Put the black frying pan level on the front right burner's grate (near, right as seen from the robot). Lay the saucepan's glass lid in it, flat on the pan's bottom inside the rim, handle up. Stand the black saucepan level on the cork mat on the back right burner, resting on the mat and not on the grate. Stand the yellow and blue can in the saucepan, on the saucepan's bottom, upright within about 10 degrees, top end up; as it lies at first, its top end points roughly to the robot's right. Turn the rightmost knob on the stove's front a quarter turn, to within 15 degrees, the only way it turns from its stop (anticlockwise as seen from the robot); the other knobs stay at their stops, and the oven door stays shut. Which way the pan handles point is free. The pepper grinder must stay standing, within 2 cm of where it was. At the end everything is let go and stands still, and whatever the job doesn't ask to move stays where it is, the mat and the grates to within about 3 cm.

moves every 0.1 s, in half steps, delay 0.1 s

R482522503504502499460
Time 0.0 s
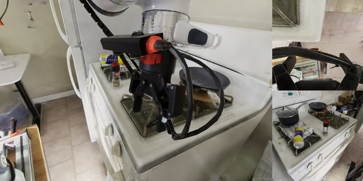C533 R509559305490595472552481417088e408453290

R464542505508504500460
R446562508514506498460
R436570509518510497460
R432568510520510496460
R432568510519510494460
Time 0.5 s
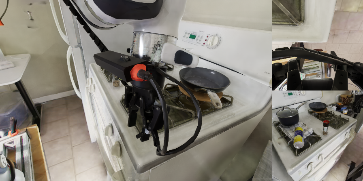C533 R501570306488597477551486415047e407453289

R436570511521510494460
R438572510521512494467
R454548508517510495477
R464548507515508495486
R475546508515508495500
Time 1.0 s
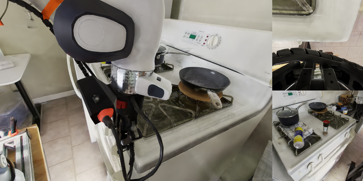C533 R492583307488598486547493412005e405453287

R479548506515508495500
R483548505513506496500
R489534505510504497500
R495530504508502498495
R499526504506500498514
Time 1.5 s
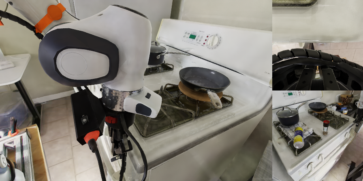C533 R489591308490599492543497410004e405453287

R501526504
R501526504
R501524504504500501493
R501524504504500501486
R501522504504500501489
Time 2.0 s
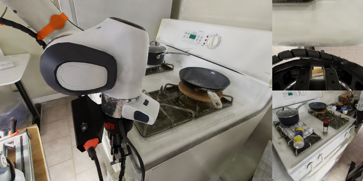C533 R488595308490599493543498410006e408453289

R501518504
R501512504
R501508504
R502504506
R502502506
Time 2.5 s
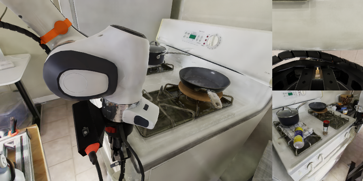C533 R488597308489599493543498410005e410453289

R502502506
R502502506
R501502504
hold
hold
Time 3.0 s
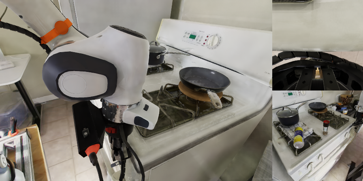C533 R488597308490599495543500410005e410453289

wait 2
R497498505
R495498510
R493498512
R492498515
R491496517
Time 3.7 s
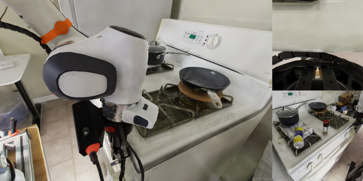C533 R488597310489599495544500410005e411453289

R491496517
R489496520
R489496520
R489494520
R489494520
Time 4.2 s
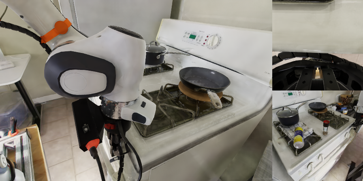C533 R486598313489599495545501411005e410453290

R489494520
R489494520
R489496520
R488498522
R491498517
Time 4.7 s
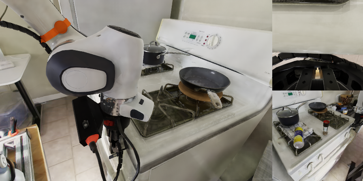C533 R485598315489599495545500411005e410453290

R491502519
R491506519
R493510517
R496514514
R497518511
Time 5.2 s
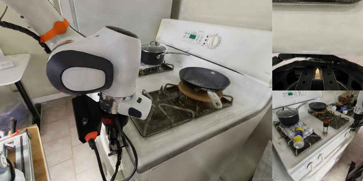C533 R484599317489599495545501411005e410453291

R498522507
R499524504
R499530504
R500500500500500500495
R500500500500500500514
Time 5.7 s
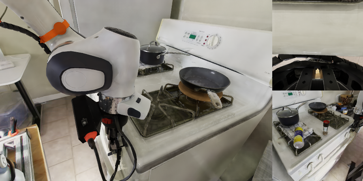C533 R484599318489599496545501411004e411453291

hold
hold
R500500500500500500493
R500500500500500500486
R500500500500500500487
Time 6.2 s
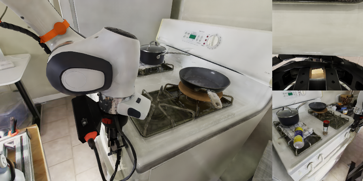C533 R484599318489599496545501411008e411453291

hold
hold
hold
R498472501500500500537
R496442499500500500537
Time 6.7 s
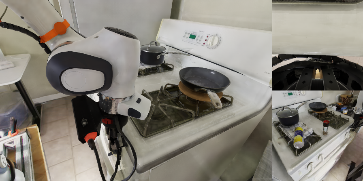C533 R484599318489599496545501411007e409453290

R493400498500504500535
R492362494502510499525
R496338495505526496516
R496328495506540494508
R509332502508550493500
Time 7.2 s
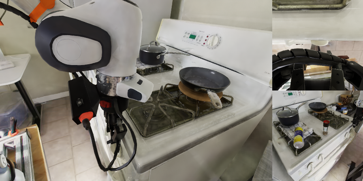C533 R485580319490600500538503407042e397453284

R520342511510554493500
R543362525509554495500
R561380536510556497500
R571408541506550500500
R575430540504546501500
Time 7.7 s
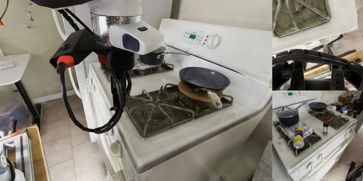C533 R494555326500599512507512401042e387455280

R574450538503542503500
R579462539504540505500
R586470541503540503500
R589472540504540501500
R592480543504540501500
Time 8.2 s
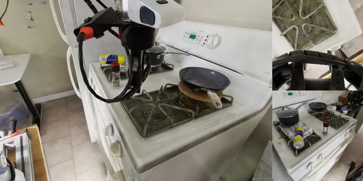C533 R506548334504599516485517403042e394453284

R596484546504540501500
R593488545504540499500
R596490546506540498500
R596494548506540498500
R596494546506540498500
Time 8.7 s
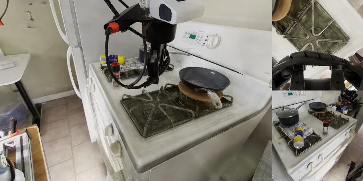C533 R521546344511597520464522410042e405453290

R596494548506540500500
R598494548506540500500
R596494548508538500500
R599498549508540498500
R599502549508540498500
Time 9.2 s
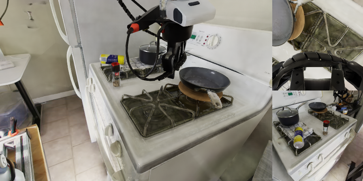C533 R537546353518596522445528421042e417454297

R595504551508538498500
R589514546506534498500
R579522541504528499500
R569524535502524499500
R559522530502520499500
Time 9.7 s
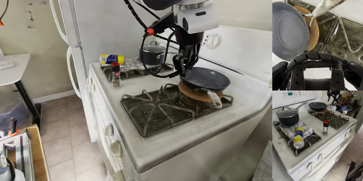C533 R550550361524594523432533434042e427457302

R544512520500514500500
R533512513498508501500
R526510509498506501500
R521512508
R519512507
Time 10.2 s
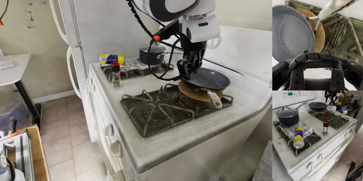C533 R554554364525594523430533437042e433460305

R517512507
R517512507
R517510507
R517506507
R514502506
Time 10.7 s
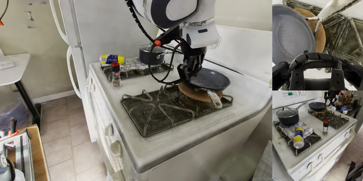C533 R555558364525594522430533437042e435461306

R512496507
R510494505
R510492505
R510492505
R509494503
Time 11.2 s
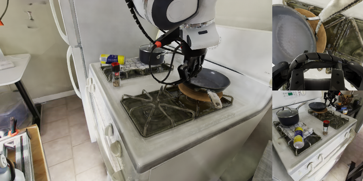C533 R556558365525594522429534438042e436461306

R506498500
R503502497
R498502494
R496502495
R496500495
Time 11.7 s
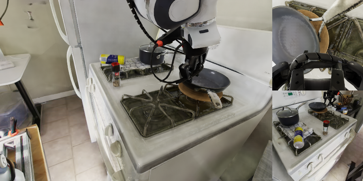C533 R558558366526594522428534439042e436461307

R496498495
R497498497
R497498497
hold
hold
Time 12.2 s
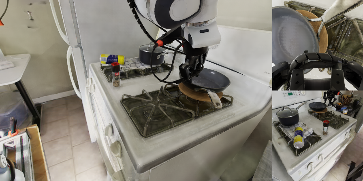C533 R557558365525594521428533439042e437462307

R503516503
R509534510
R517552514
R524564518
R529560520
R532552522
R527532519503500495460
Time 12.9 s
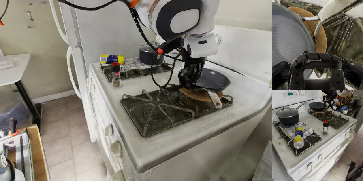C533 R558568366523595520428530438042e440464309

R521516514503500495460
R516504512505500494460
R513498509505500494470
R513498509505500494479
R511500507505500494489
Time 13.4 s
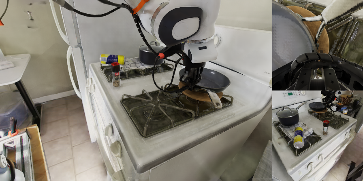C533 R560569367523595520428530438005e443466311

R508502506503500497495
R506500506503500497495
R506500505503500497495
R504500505
hold
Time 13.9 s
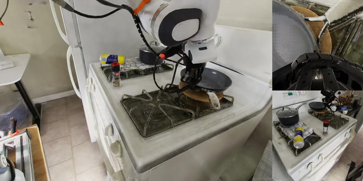C533 R561569368525595521428532439005e443466311

hold
hold
R491480498
R486458496
R461448483
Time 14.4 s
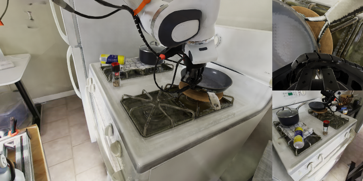C533 R561569368525594521428533438005e442466310

R436438469
R428438463
R410442452500502500495
R400450445
R395458442
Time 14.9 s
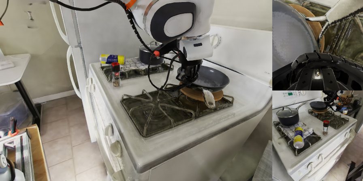C533 R551566364524595521428532438005e434461306

R393462438
R393466436501504498495
R397466437
R397466437
R397466437501504496495
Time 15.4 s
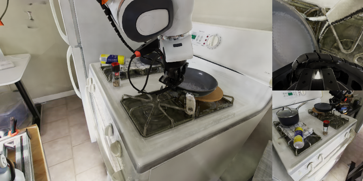C533 R536566356523595520427531439005e422456300

R400466440501504496495
R398466439500504494495
R400466438502504493495
R404466437502504493495
R409470442500504494495
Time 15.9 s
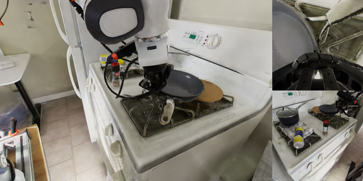C533 R520566348523595521426530440005e408453293

R421472447500504494495
R434474453500504494495
R446474460500504494495
R460474466500504492495
R473480473500504492495
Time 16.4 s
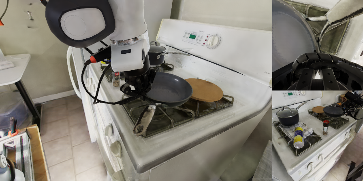C533 R508566342522595521426530440005e397453288

R480484477500504492495
R486488481500502494495
R490490482498502494495
R491490484500502494495
R493490483500502494495
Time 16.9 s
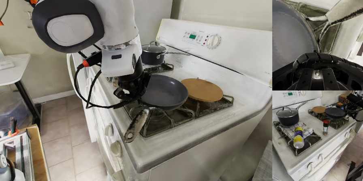C533 R505569340523595521426531441005e394453286

R493488485500502494495
R497482489500502494495
R499478490500502494495
R502474491500502494495
R502472491500502494495
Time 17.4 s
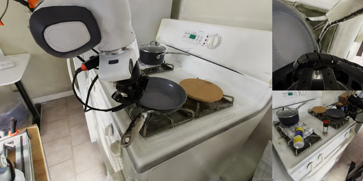C533 R504570339523595520426531441005e394453286

R502472491500502494495
R502472491500502494495
R502476491
R500482492
R496492495
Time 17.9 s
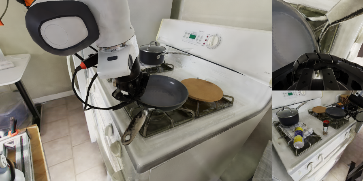C533 R505567339526594520426533441005e392453285

R497498497
R498504499
R500504500
hold
hold
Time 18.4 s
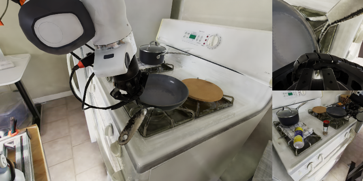C533 R504567338527594520426534442005e391454285

hold
R507514502
R513528500
R515534502
R520536502
R521526506502498499531
R517516509501498498531
R514508512501496498530
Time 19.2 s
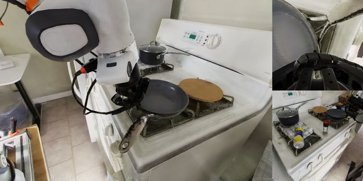C533 R506570337527594520425533443020e394453286

R505512511500496500521
R498518509501496502512
R496522507
R495522506
R497520505
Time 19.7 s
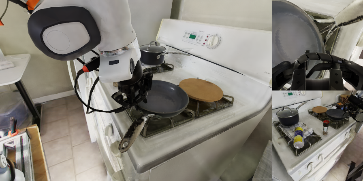C533 R507570338527594520426533442036e395453286

R499514502
R500508500
hold
hold
R500496500
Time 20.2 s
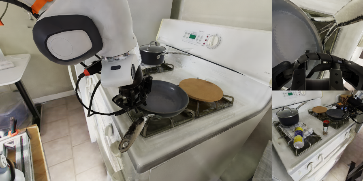C533 R507573338526594520426533441036e396453287

R493468496500500500514
R484440490500500500514
R481406506497488497512
R475384520494478494500
R482386549488466489500
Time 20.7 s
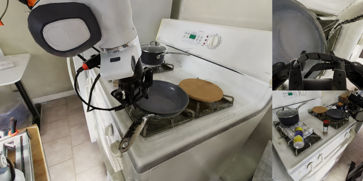C533 R507564340527594522429535439050e392453285

R489400574485458486500
R498426582483458486500
R504446582484460488500
R510462568485466492500
R516468566483466493500
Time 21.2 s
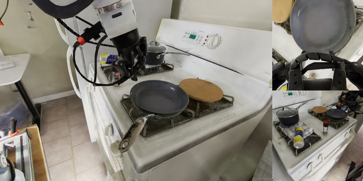C533 R506548356531591526451539422050e388454283

R519470569483466493500
R518472568483468493500
R520474573483468491500
R521474577483466491500
R520478573483468491500
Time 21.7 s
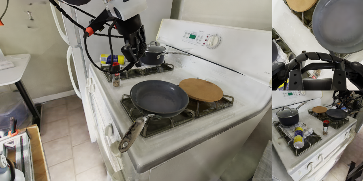C533 R508541371533590528472537411050e394453286

R521482577483468491500
R524484580483466491500
R523486577484468490500
R524490580484468490500
R526492584484466488500
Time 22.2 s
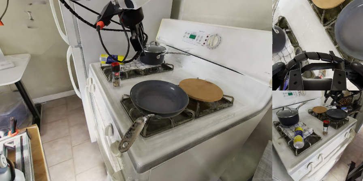C533 R510538386534589530494534406050e402453292

R526492580484468490500
R527492584484468488500
R529492587486466488500
R527494584486468488500
R528494586486468488500
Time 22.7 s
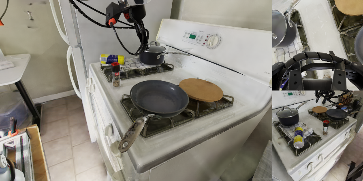C533 R513536402534588532517528405050e410453300

R529492589485466486500
R528492586486468488500
R529492587486468488500
R529492589486466488500
R529492583486468488500
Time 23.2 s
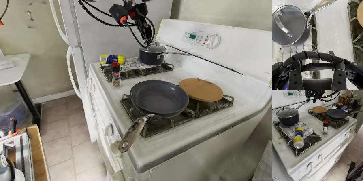C533 R516535419534587535539521410050e418456308

R528492586486468488500
R529490587484468488500
R527490584484470488500
R531492587486468488500
R532492591486466488500
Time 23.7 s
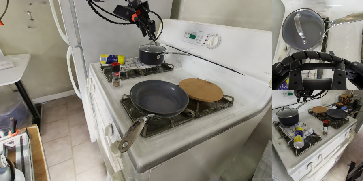C533 R519533435533586538559513420050e426461317

R532494584486468488500
R533502582486474490500
R535508575489480491500
R532512565489484493500
R531512555489486493500
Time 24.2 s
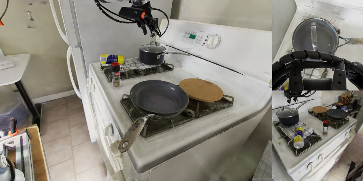C533 R522534450532586540572506431050e433467326

R526506536492492494500
R524508524493496496500
R523510514493498498500
R519512509493500498500
R519512507493500498500
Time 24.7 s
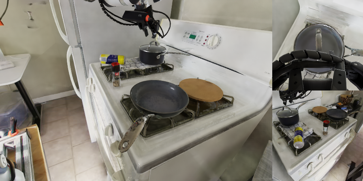C533 R524537456531586540575504434050e437472331

R516512505493500498500
R516512505
R516510505
R516508504
R515502500
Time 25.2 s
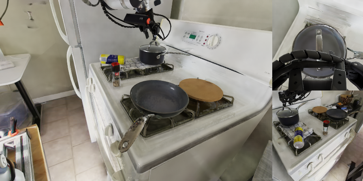C533 R525540457531586540575503434050e439474333

R514498498
R511496497
R511494495
R511496495
R509496495
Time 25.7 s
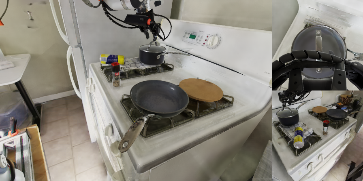C533 R526540458532586539576502435050e440475334

R505498496
hold
hold
hold
hold
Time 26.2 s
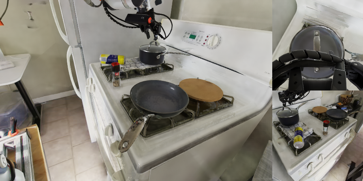C533 R527540457532587538575501434050e440476334

hold
hold
hold
hold
hold
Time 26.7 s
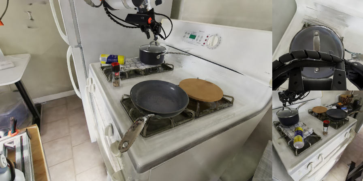C533 R527540457532587538575501434050e441477335

hold
R507518510
R516536518
R520546525
R524550532
R521532529504500499460
R514516525504500499460
R508500520505500496460
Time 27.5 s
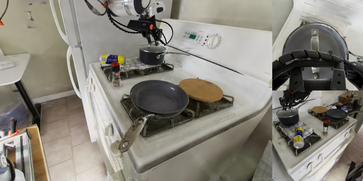C533 R530548459531588536575501434038e443480337

R505492517505500496462
R503492516505500496471
R504494513503500497481
R507494510503500497484
R507494508503500497484
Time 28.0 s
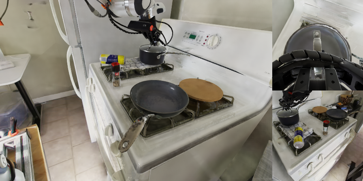C533 R530548460531588537575502434016e444481338

R505494509503500497484
R504494507
R503496503
R502496501
R500496500
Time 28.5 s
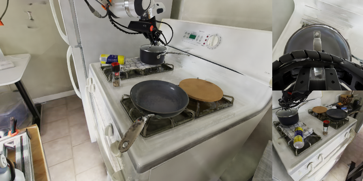C533 R530548461532587538575501434016e444482338

R497472497
R493448492
R490426459500506500490
R481414424497512503490
R476434392495516504490
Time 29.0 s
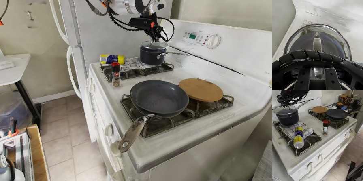C533 R533538460536584540573502431016e442478335

R469462369492516507490
R463490357492516509490
R461506380492512509490
R460514383494512508490
R460514383498512507490
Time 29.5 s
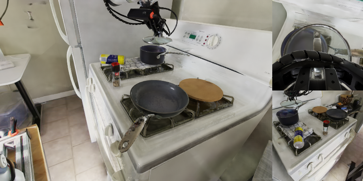C533 R533534444539586535566500425016e436469327

R460514374497514505490
R463512392497512505490
R462510388497512505490
R461508384499512504490
R462510376499514504490
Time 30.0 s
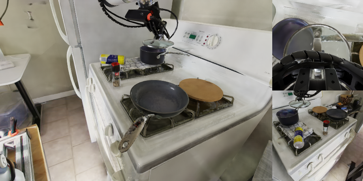C533 R532535431541586532561501420016e431463320

R461510393499512504490
R461510391499512504490
R459510387499512504490
R461510378499514504490
R462510396499510504490
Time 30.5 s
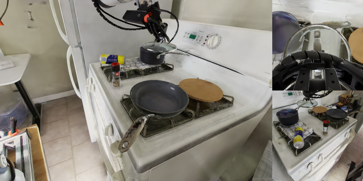C533 R532535415543586528554501416016e425459312

R462510395499512502490
R461510391499512502490
R460512381499514502490
R463510398499512502490
R462510395499512502490
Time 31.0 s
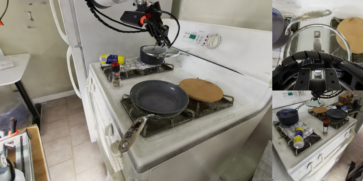C533 R531536400544586525547501412016e419455305

R463510392499512502490
R462512382499514502490
R463512400498510501490
R463512398498512501490
R462512395498512501490
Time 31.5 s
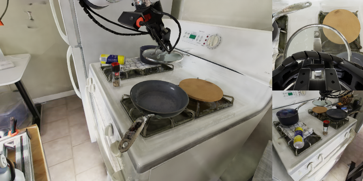C533 R530536384545586521539502408016e412453298

R463512384498514501490
R465512400498510501490
R463516398498512499490
R462524396498512499490
R462530388498514499490
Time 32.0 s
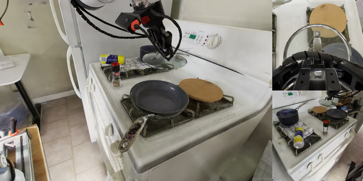C533 R530537370547586518532503405016e407453293

R463526407496510501490
R464538417496510501490
R465548431498508501490
R466554437498508499490
R467554441498508499490
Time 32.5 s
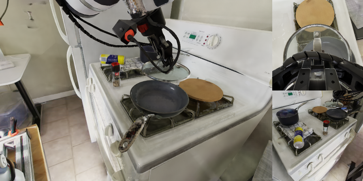C533 R529544358548586515525503403016e403453290

R469540453496506499490
R469534461
R472530469
R472532471
R473532473
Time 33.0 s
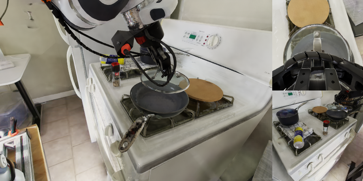C533 R528548354549586514523502403016e403453290

R475532474
R476532476
R478534475
R478532477
R479526479
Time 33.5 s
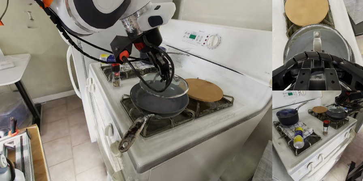C533 R528551353549586514523502403016e403453290

R480520481
R480516481
R480514481
R480514481
R481512485
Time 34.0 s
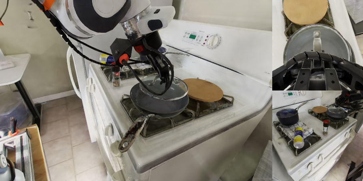C533 R527553352549586513523502403016e403453291

R482506489
R488498493
R493492496
R496492499
R499496498
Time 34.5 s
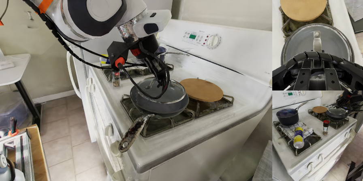C533 R525554350549586513523501403016e402453290

hold
hold
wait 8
R502522499
R504540499
R506556498
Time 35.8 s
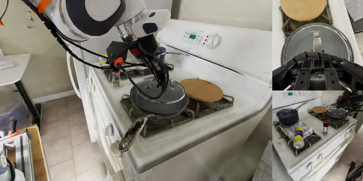C533 R525556350548587512523500403016e403453291

R508566500
R507560504
R506550506
R504528507506500498529
R504510507506500498529
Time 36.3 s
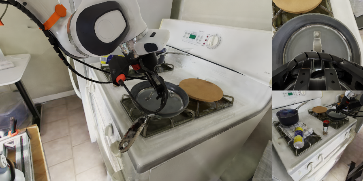C533 R525566349547587511523500403016e408453294

R504500505505500496528
R501500504503500497520
R499502504504500499511
R497504505
R497504503
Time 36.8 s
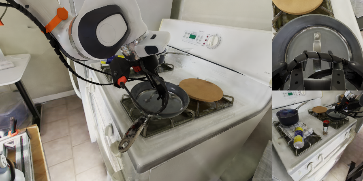C533 R526566349549587512523501403045e409453294

R497506503
R494506502
R496506501
R498504501
hold
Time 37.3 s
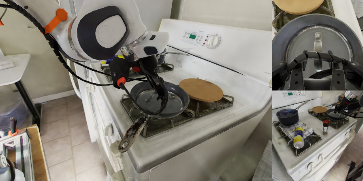C533 R526566349549586513523501403045e409453294

hold
R487476498
R473452494
R460420514
R448396535497500503500
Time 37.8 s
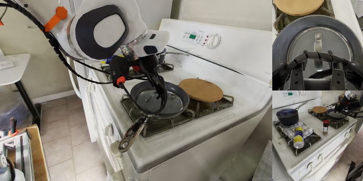C533 R525563350549586514522503402045e407453293

R450402557495502506500
R464416574495504506500
R480434579496506507500
R495454585496508507500
R504464589497508509500
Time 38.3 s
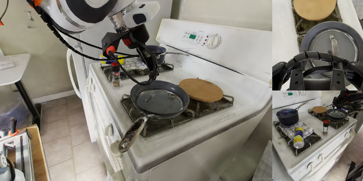C533 R519548363548587513521503402045e399453292

R510470593497508509500
R512480567497506509500
R513484571496508507500
R513484576496508507500
R510482589496508507500
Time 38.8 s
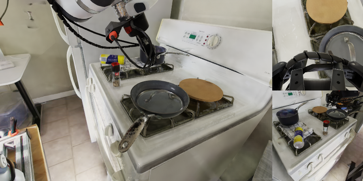C533 R519544379545588513517505402045e405453297

R510484568495506506500
R515486571495506506500
R516486574495508506500
R518486587494508506500
R516488566493506504500
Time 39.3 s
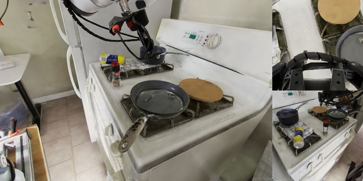C533 R519543392543590513515507401045e411454302

R517490570493506504500
R518490574492508502500
R518488587492510502500
R517488568492508502500
R520490571492508502500
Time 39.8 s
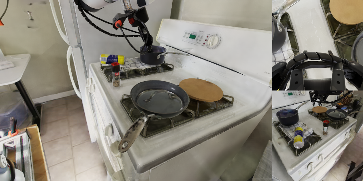C533 R519542407541591512512508401045e419456309

R523488575492508502500
R522486585494508502500
R518488568494506502500
R519490569494508502500
R521492575492508502500
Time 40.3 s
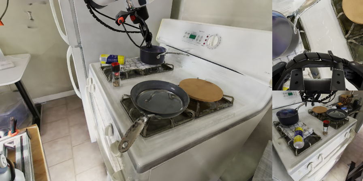C533 R520541420538592512509509401045e427461316

R520490588492510502500
R519490569492508500500
R524500566494508500500
R528508558493506498500
R529510554493506498500
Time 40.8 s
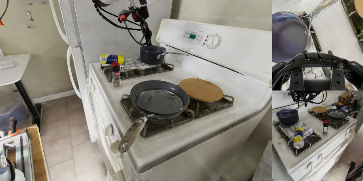C533 R521542434536593511507509401045e434467325

R525510549491506498500
R523504533491506498500
R523506520493506496500
R522506510493506496500
R521508502493504496500
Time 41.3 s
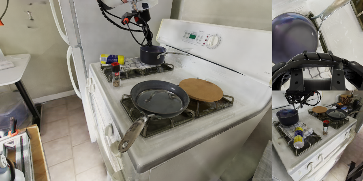C533 R523545440535593510506509401045e438472330

R519508501493504496500
R519508501492504494500
R521508500492504494500
R521510500492504494500
R519504501494504494500
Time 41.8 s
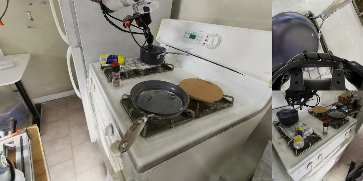C533 R524549440534593509505508400045e440474331

R516500499494504494500
R515494500494502494500
R515490500494502494500
R513490500494502494500
R513490500494502494500
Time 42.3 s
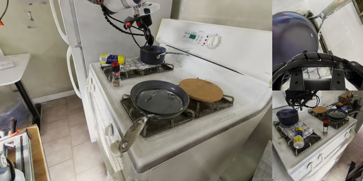C533 R525549440535593509505508400045e440474332

R510494499494502495500
R506496498
R503498497
hold
hold
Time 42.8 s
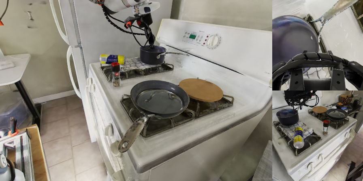C533 R526549440537593507504505400045e440475333

hold
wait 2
R507520502
R516538504
R523556508
R531566513
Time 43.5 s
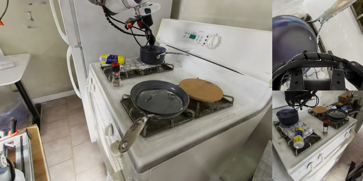C533 R527552439536593505504504400045e442477334

R531560520
R530552522506498498500
R521530521505498496460
R513512517505498496460
R507498515505498496460
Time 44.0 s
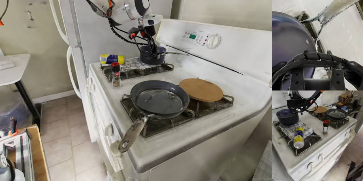C533 R531562440536593504503503400033e445481337

R504494513506498498467
R505494511506498498476
R505496509506500498486
R504498507506500498494
R502498508506500498494
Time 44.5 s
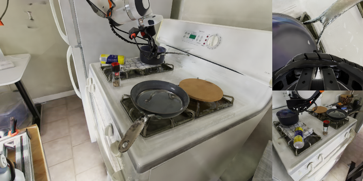C533 R532562441537593505504504400006e445482337

R502498506504500499494
hold
hold
hold
hold
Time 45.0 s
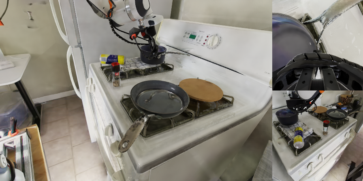C533 R532562442537593506504505400006e445481337

R495474497
R494448494
R507428462500502500494
R521408431500504500494
R530416405499508502494
R532436386497508503493
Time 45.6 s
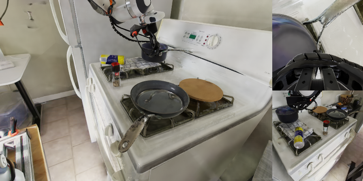C533 R536555438539592507501507400006e444479335

R528456379495508504494
R513472404495504504493
R509476412497504503493
R512474415499504502493
R518472409501504502493
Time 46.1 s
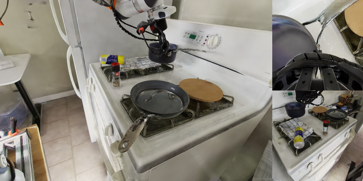C533 R543552422538592503494505400006e444474328

R514470423
R515470420501502502493
R516470416501502502493
R521468410501504502493
R513470425
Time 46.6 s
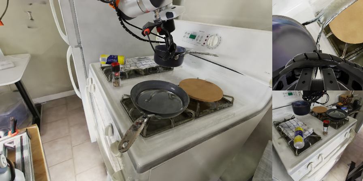C533 R550552408538593501489505401006e443470322

R514468423500502500494
R515470420500502500494
R519470413500504500493
R514470429
R515470426502502501493
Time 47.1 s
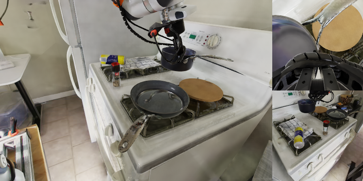C533 R556551393538592498483505402006e442468318

R517470424502502501494
R522470414502502501493
R514470429
R515470426500502500494
R517470424500502500493
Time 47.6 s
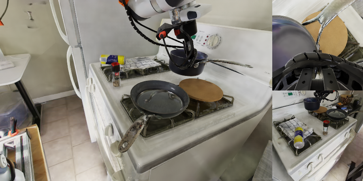C533 R562550380538592496479505402006e442466314

R521470418501504502493
R513470433
R514472435502502501493
R511474440502502499494
R510476445
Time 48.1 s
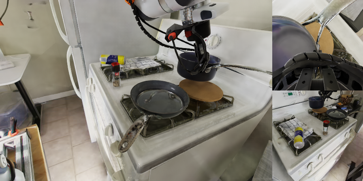C533 R568550367537593494474505404006e442466311

R508478450502500499493
R503478461
R498484473
R494488481
R492492488
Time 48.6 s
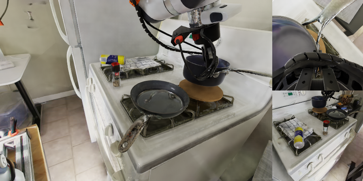C533 R571551360538592493471505404006e443466309

R492494488
R493494490
R495494489
R497494489
R497490490
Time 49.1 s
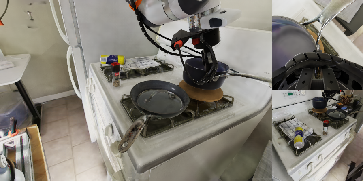C533 R570554359538592494471505404006e443466309

R498486492
R499482496
R497480497
R498480499
R496482499
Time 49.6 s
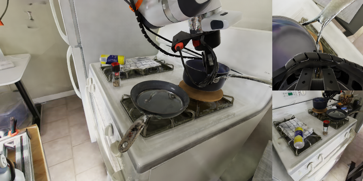C533 R571554358538592494473505404006e443465309

R494486502
R494494502
R494500500
R495506497
R494506495
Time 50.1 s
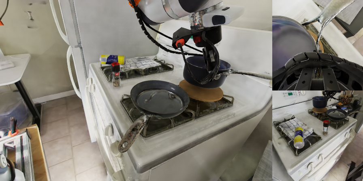C533 R571552358538592496474506404006e442465308

R496504495
hold
hold
hold
hold
hold
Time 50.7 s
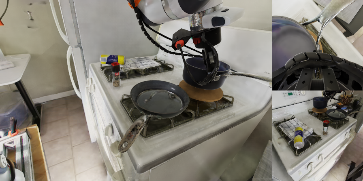C533 R570553358538592495474506404006e442465308

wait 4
R506518500
R510538499
R514548498
R518554499
R523542501501502498529
R524528503501502496529
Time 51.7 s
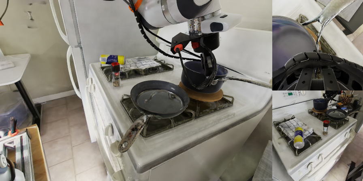C533 R569558357535593494473504404007e443465308

R522516504503502495529
R516520504501502496520
R513526502499502498511
R511530501
R511530501
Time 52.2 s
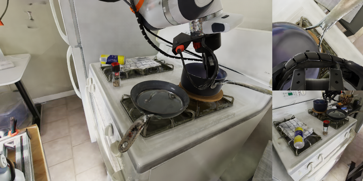C533 R571556357537593495473506404036e444466308

R509526502
R506518500
R504508501
hold
R501494502
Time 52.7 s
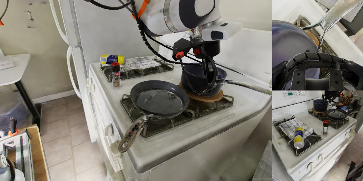C533 R572561357537593495473505404036e446467309

R501492502
R490468501500500500540
R477444501500500500540
R450418513500498508540
R422400524501496516540
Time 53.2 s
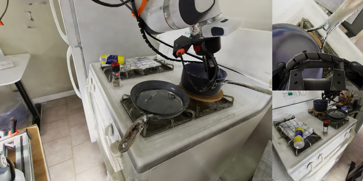C533 R572555358539592495473506404056e444466309

R406416541501496523531
R399440554501494525522
R401466559502492527513
R406488562504492528500
R410498563504492528500
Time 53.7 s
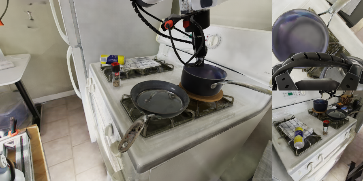C533 R556543370528596496474504404088e437462309

R413502564504492528500
R434500545503492522500
R435498547503492522500
R432498552503492524500
R422500561504492526500
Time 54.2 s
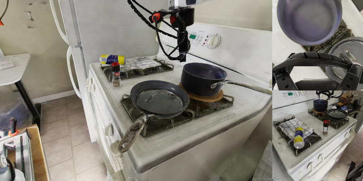C533 R546543378519598497476502403088e436462311

R440500550504494522500
R439502554504494522500
R434502558503494524500
R424502567504494526500
R441502553503496522500
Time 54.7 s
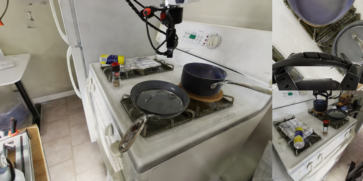C533 R535543388509600499479501402088e436463313

R440500556503496522500
R435500560503496524500
R424500567504496526500
R441500553504496522500
R440498556504496522500
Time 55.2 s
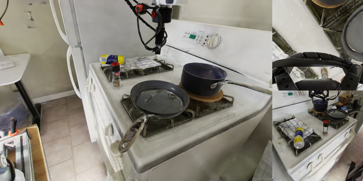C533 R524544399500600500482500402088e437465317

R434498558503496524500
R424496567504496528500
R439496554503498524500
R438496557503498524500
R435496560503498524500
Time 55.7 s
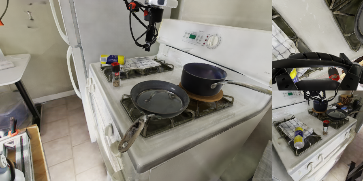C533 R513544409489599501484499401088e439467321

R425496569504496528500
R441496553504496522500
R440496556504496522500
R434494558503496524500
R422492568504496528500
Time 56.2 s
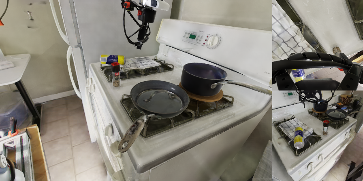C533 R504544418481598502486499401088e441470325

R439492554503496524500
R438494557503496524500
R435494560504496526500
R425492569504496528500
R441492553503498522500
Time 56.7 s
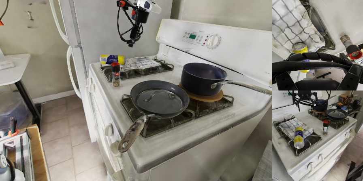C533 R493544428471596502488499401088e443475330

R441502553503496524500
R438510557504496526500
R429516563504496528500
R434532558504496528500
R444538548504496526500
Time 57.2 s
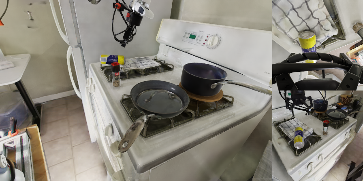C533 R483548438462592503491499400088e445480336

R455538537503496524500
R465530529504498522500
R475514522503498518500
R479506519505498515500
R480502517506498513500
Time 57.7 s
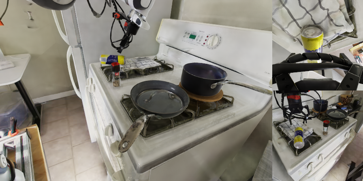C533 R479557442455589502492498400088e447486340

R477502515505498511500
R479504515505498509500
R480504517505498509500
R480506517505498509500
R482508518507500508500
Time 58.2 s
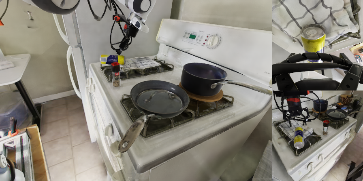C533 R477560443453588501493497400088e448487341

R484504517507500508500
R486500515507500508500
R487494512506500506500
R487492512506500506500
R486490510506500506500
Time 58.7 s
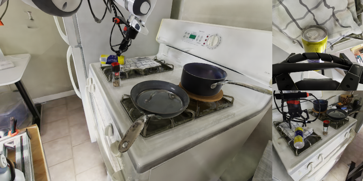C533 R477561444452588501492497400088e448488341

R490492507506498506500
R495494504504498505500
hold
hold
hold
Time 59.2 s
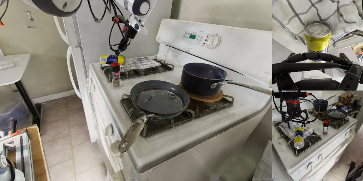C533 R475560445450587503493499400088e448488341

hold
hold
hold
hold
hold
hold
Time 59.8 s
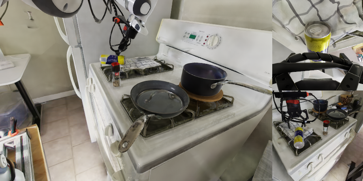C533 R475560445450586503493500400088e448489341

hold
hold
R497522497
R497544497
R499562496
R499572498
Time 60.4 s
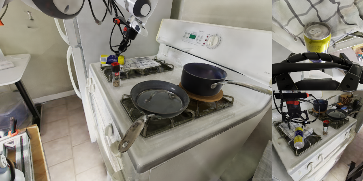C533 R475564445449586502493499400088e449490342

R502568499
R503558497503502495500
R505542496502502493500
R505530494502502493500
R504518493500502494460
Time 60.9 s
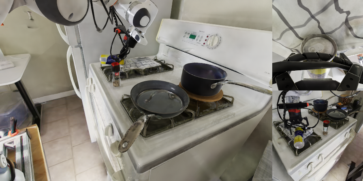C533 R474573446448585502493499400088e450492343

R504512493500502494460
R506510492500502494460
R506510492500502494460
R504512493500502494460
R504512493500502494460
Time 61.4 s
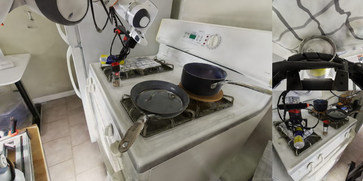C533 R474573446448585503493499400059e450492342

R504512493500502494460
R504510493501502496460
R504510493
R504510493
R502510493
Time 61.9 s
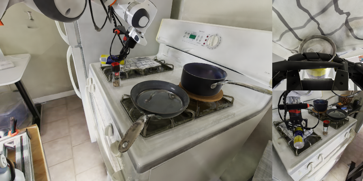C533 R475573446449586504492500400059e449491342

R502510493
R501490489
R500468487
R501430481493504485490
R497392478488508474490
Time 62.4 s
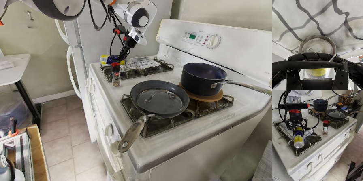C533 R476572445451587504491500400059e448488341

R510360464482512462490
R517340453478514454490
R542350431475514451490
R562370416475516451490
R572406415476516457490
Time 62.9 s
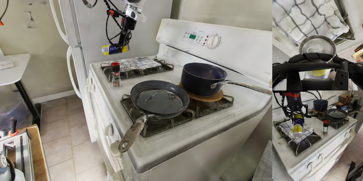C533 R484549439477597499483495402059e440478337

R572432422478516463490
R566450430478514469490
R541464450483510478490
R538464453483510478490
R544458451484512476490
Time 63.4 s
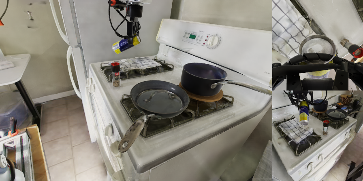C533 R499542428496600491475490404059e437473333

R554450444483512472490
R537452455487510477490
R539450455487510477490
R544450453486512475490
R555448448484512469490
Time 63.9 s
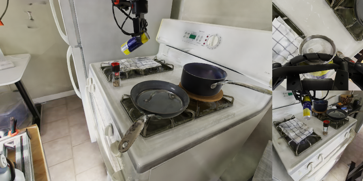C533 R511537420511598484468488406059e436472332

R538456459487510477490
R540454459487510477490
R545452457487510472490
R558446451486512469490
R541454464488510474490
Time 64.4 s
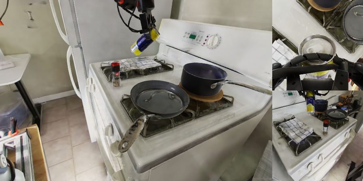C533 R522532411525594475461486409059e435471331

R546454465490510474490
R552454463489510472490
R562450456488510466490
R546458467492508473490
R546460465492508473490
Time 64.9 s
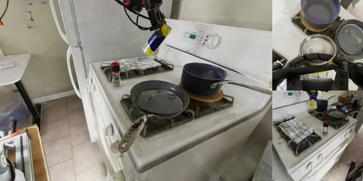C533 R534527403537587467454487412059e435470331

R551458462491510469490
R562456456488510466490
R545460468490508474490
R548464466492508473490
R556464464491508469490
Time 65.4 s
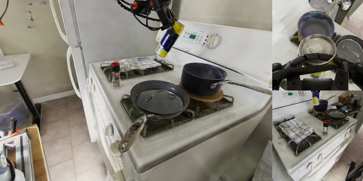C533 R545524395547579460448489416059e435470330

R566464457490510466490
R549468468491508471490
R551472468489508472490
R557472468489508470490
R568472463488510466490
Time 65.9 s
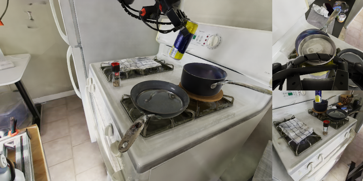C533 R556522385556568453442492419059e436470329

R553476475491508471490
R554478477491506471490
R553476482492506473490
R553474482492506473490
R550474485492504475490
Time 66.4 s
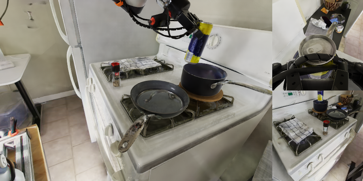C533 R567522377563557446437496422059e438472330

R536474495494502481490
R529474500496502487490
R526472503498500488490
R528472502499500490490
R528472504499500490490
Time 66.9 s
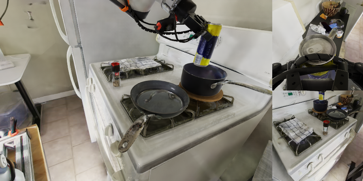C533 R572522373564553445436497423059e440473330

R528472502500500492490
R528474504498500492490
R529472506498500492490
R528472508498498492490
R523472514498498492490
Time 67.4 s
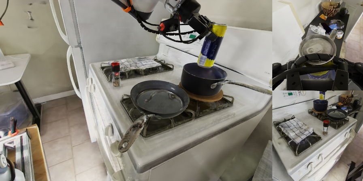C533 R574522371564553444435498424059e440473329

R520470517498498492490
R516470518498498492490
R516470518498498492490
R516470518498498492490
R513474517498500494490
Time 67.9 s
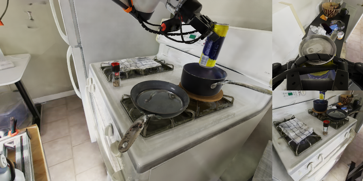C533 R575521371565552445436499423059e441473330

R511480515
R505488511
R501494502
R498496494
R496498493
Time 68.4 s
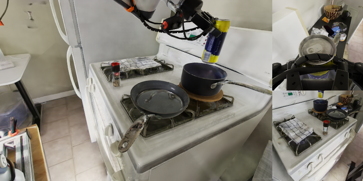C533 R577518373567550445436500423059e442475331

R496498495
R497500497
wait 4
R498522499
R498542501
R500570500
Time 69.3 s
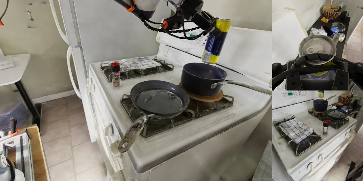C533 R577520373566550444436498424059e443476332

R500592500
R502584501
R503586503
R504588501505496494490
R504568501505496494490
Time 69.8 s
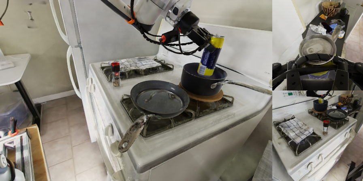C533 R577535373565550442435497424059e444478333

R504564499505496496490
R502562499505498496490
R502554499505498496490
R502550499505498496490
R502534499505498496529
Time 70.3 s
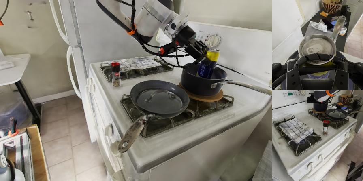C533 R577545373565550442435497424059e446481335

R501520498505496496529
R501508498505496496529
R499508498505498496522
R498510499508498498513
R498512499508498498500
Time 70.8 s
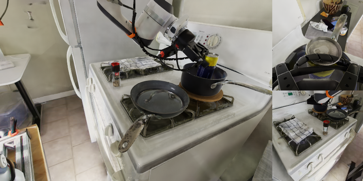C533 R578546373566549443435497424088e446481335

R495512497
R492510494
R490508495
R491502498
R494500500
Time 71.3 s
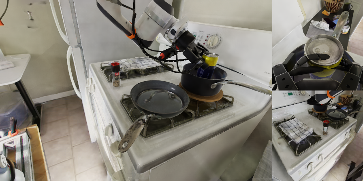C533 R578548373566550444436500423088e446480335

R496498501
hold
R483488513
R466476527
R442452536
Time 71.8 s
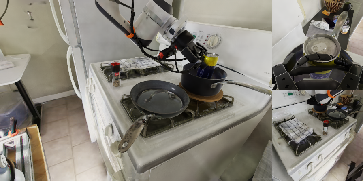C533 R576547375567550445437500422088e444479334

R421430536
R413406518
R412392500499504502500
R417384481499504504500
R420382472498504507500
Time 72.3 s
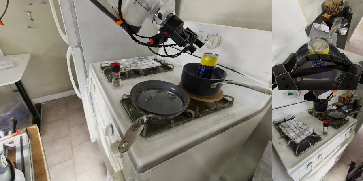C533 R564530380569548446437503422088e436472331

R423382467496504507500
R422386469497504509500
R427398474497502509500
R431408479497502509500
R451444484496502507500
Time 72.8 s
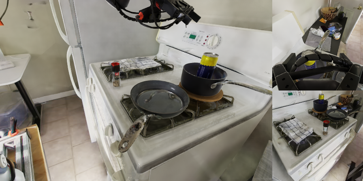C533 R552506376569548446437503423088e428463323

R467474489496502507500
R481498493496502507500
R489508497496504507500
R491508498496504507500
R494504500498504507500
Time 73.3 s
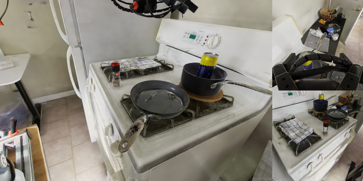C533 R549503375568549445437502423088e425461320

R494502502497502505500
hold
R503498503
R505498503
R507498502
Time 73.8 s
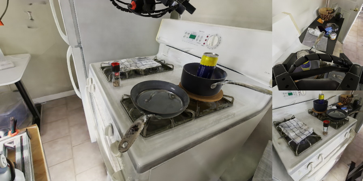C533 R547503374567550444436499423088e425461320

R507498504
R507500504
R505502503
hold
hold
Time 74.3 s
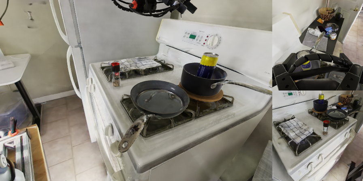C533 R548503375567550444436499423088e425462321

hold
hold
hold
hold
hold
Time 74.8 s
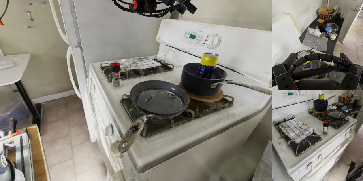C533 R548503375567549444436499423088e425462321

hold
hold
hold
hold
hold
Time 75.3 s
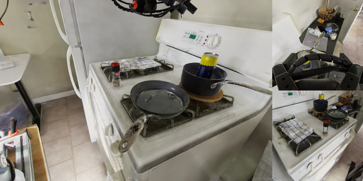C533 R548503375567549444436499423088e425462321

hold
hold
hold
hold
hold
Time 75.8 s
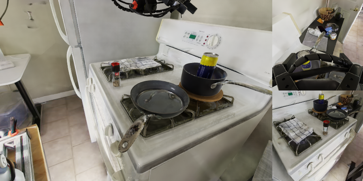C533 R548503375567549444436499423088e425462321

done
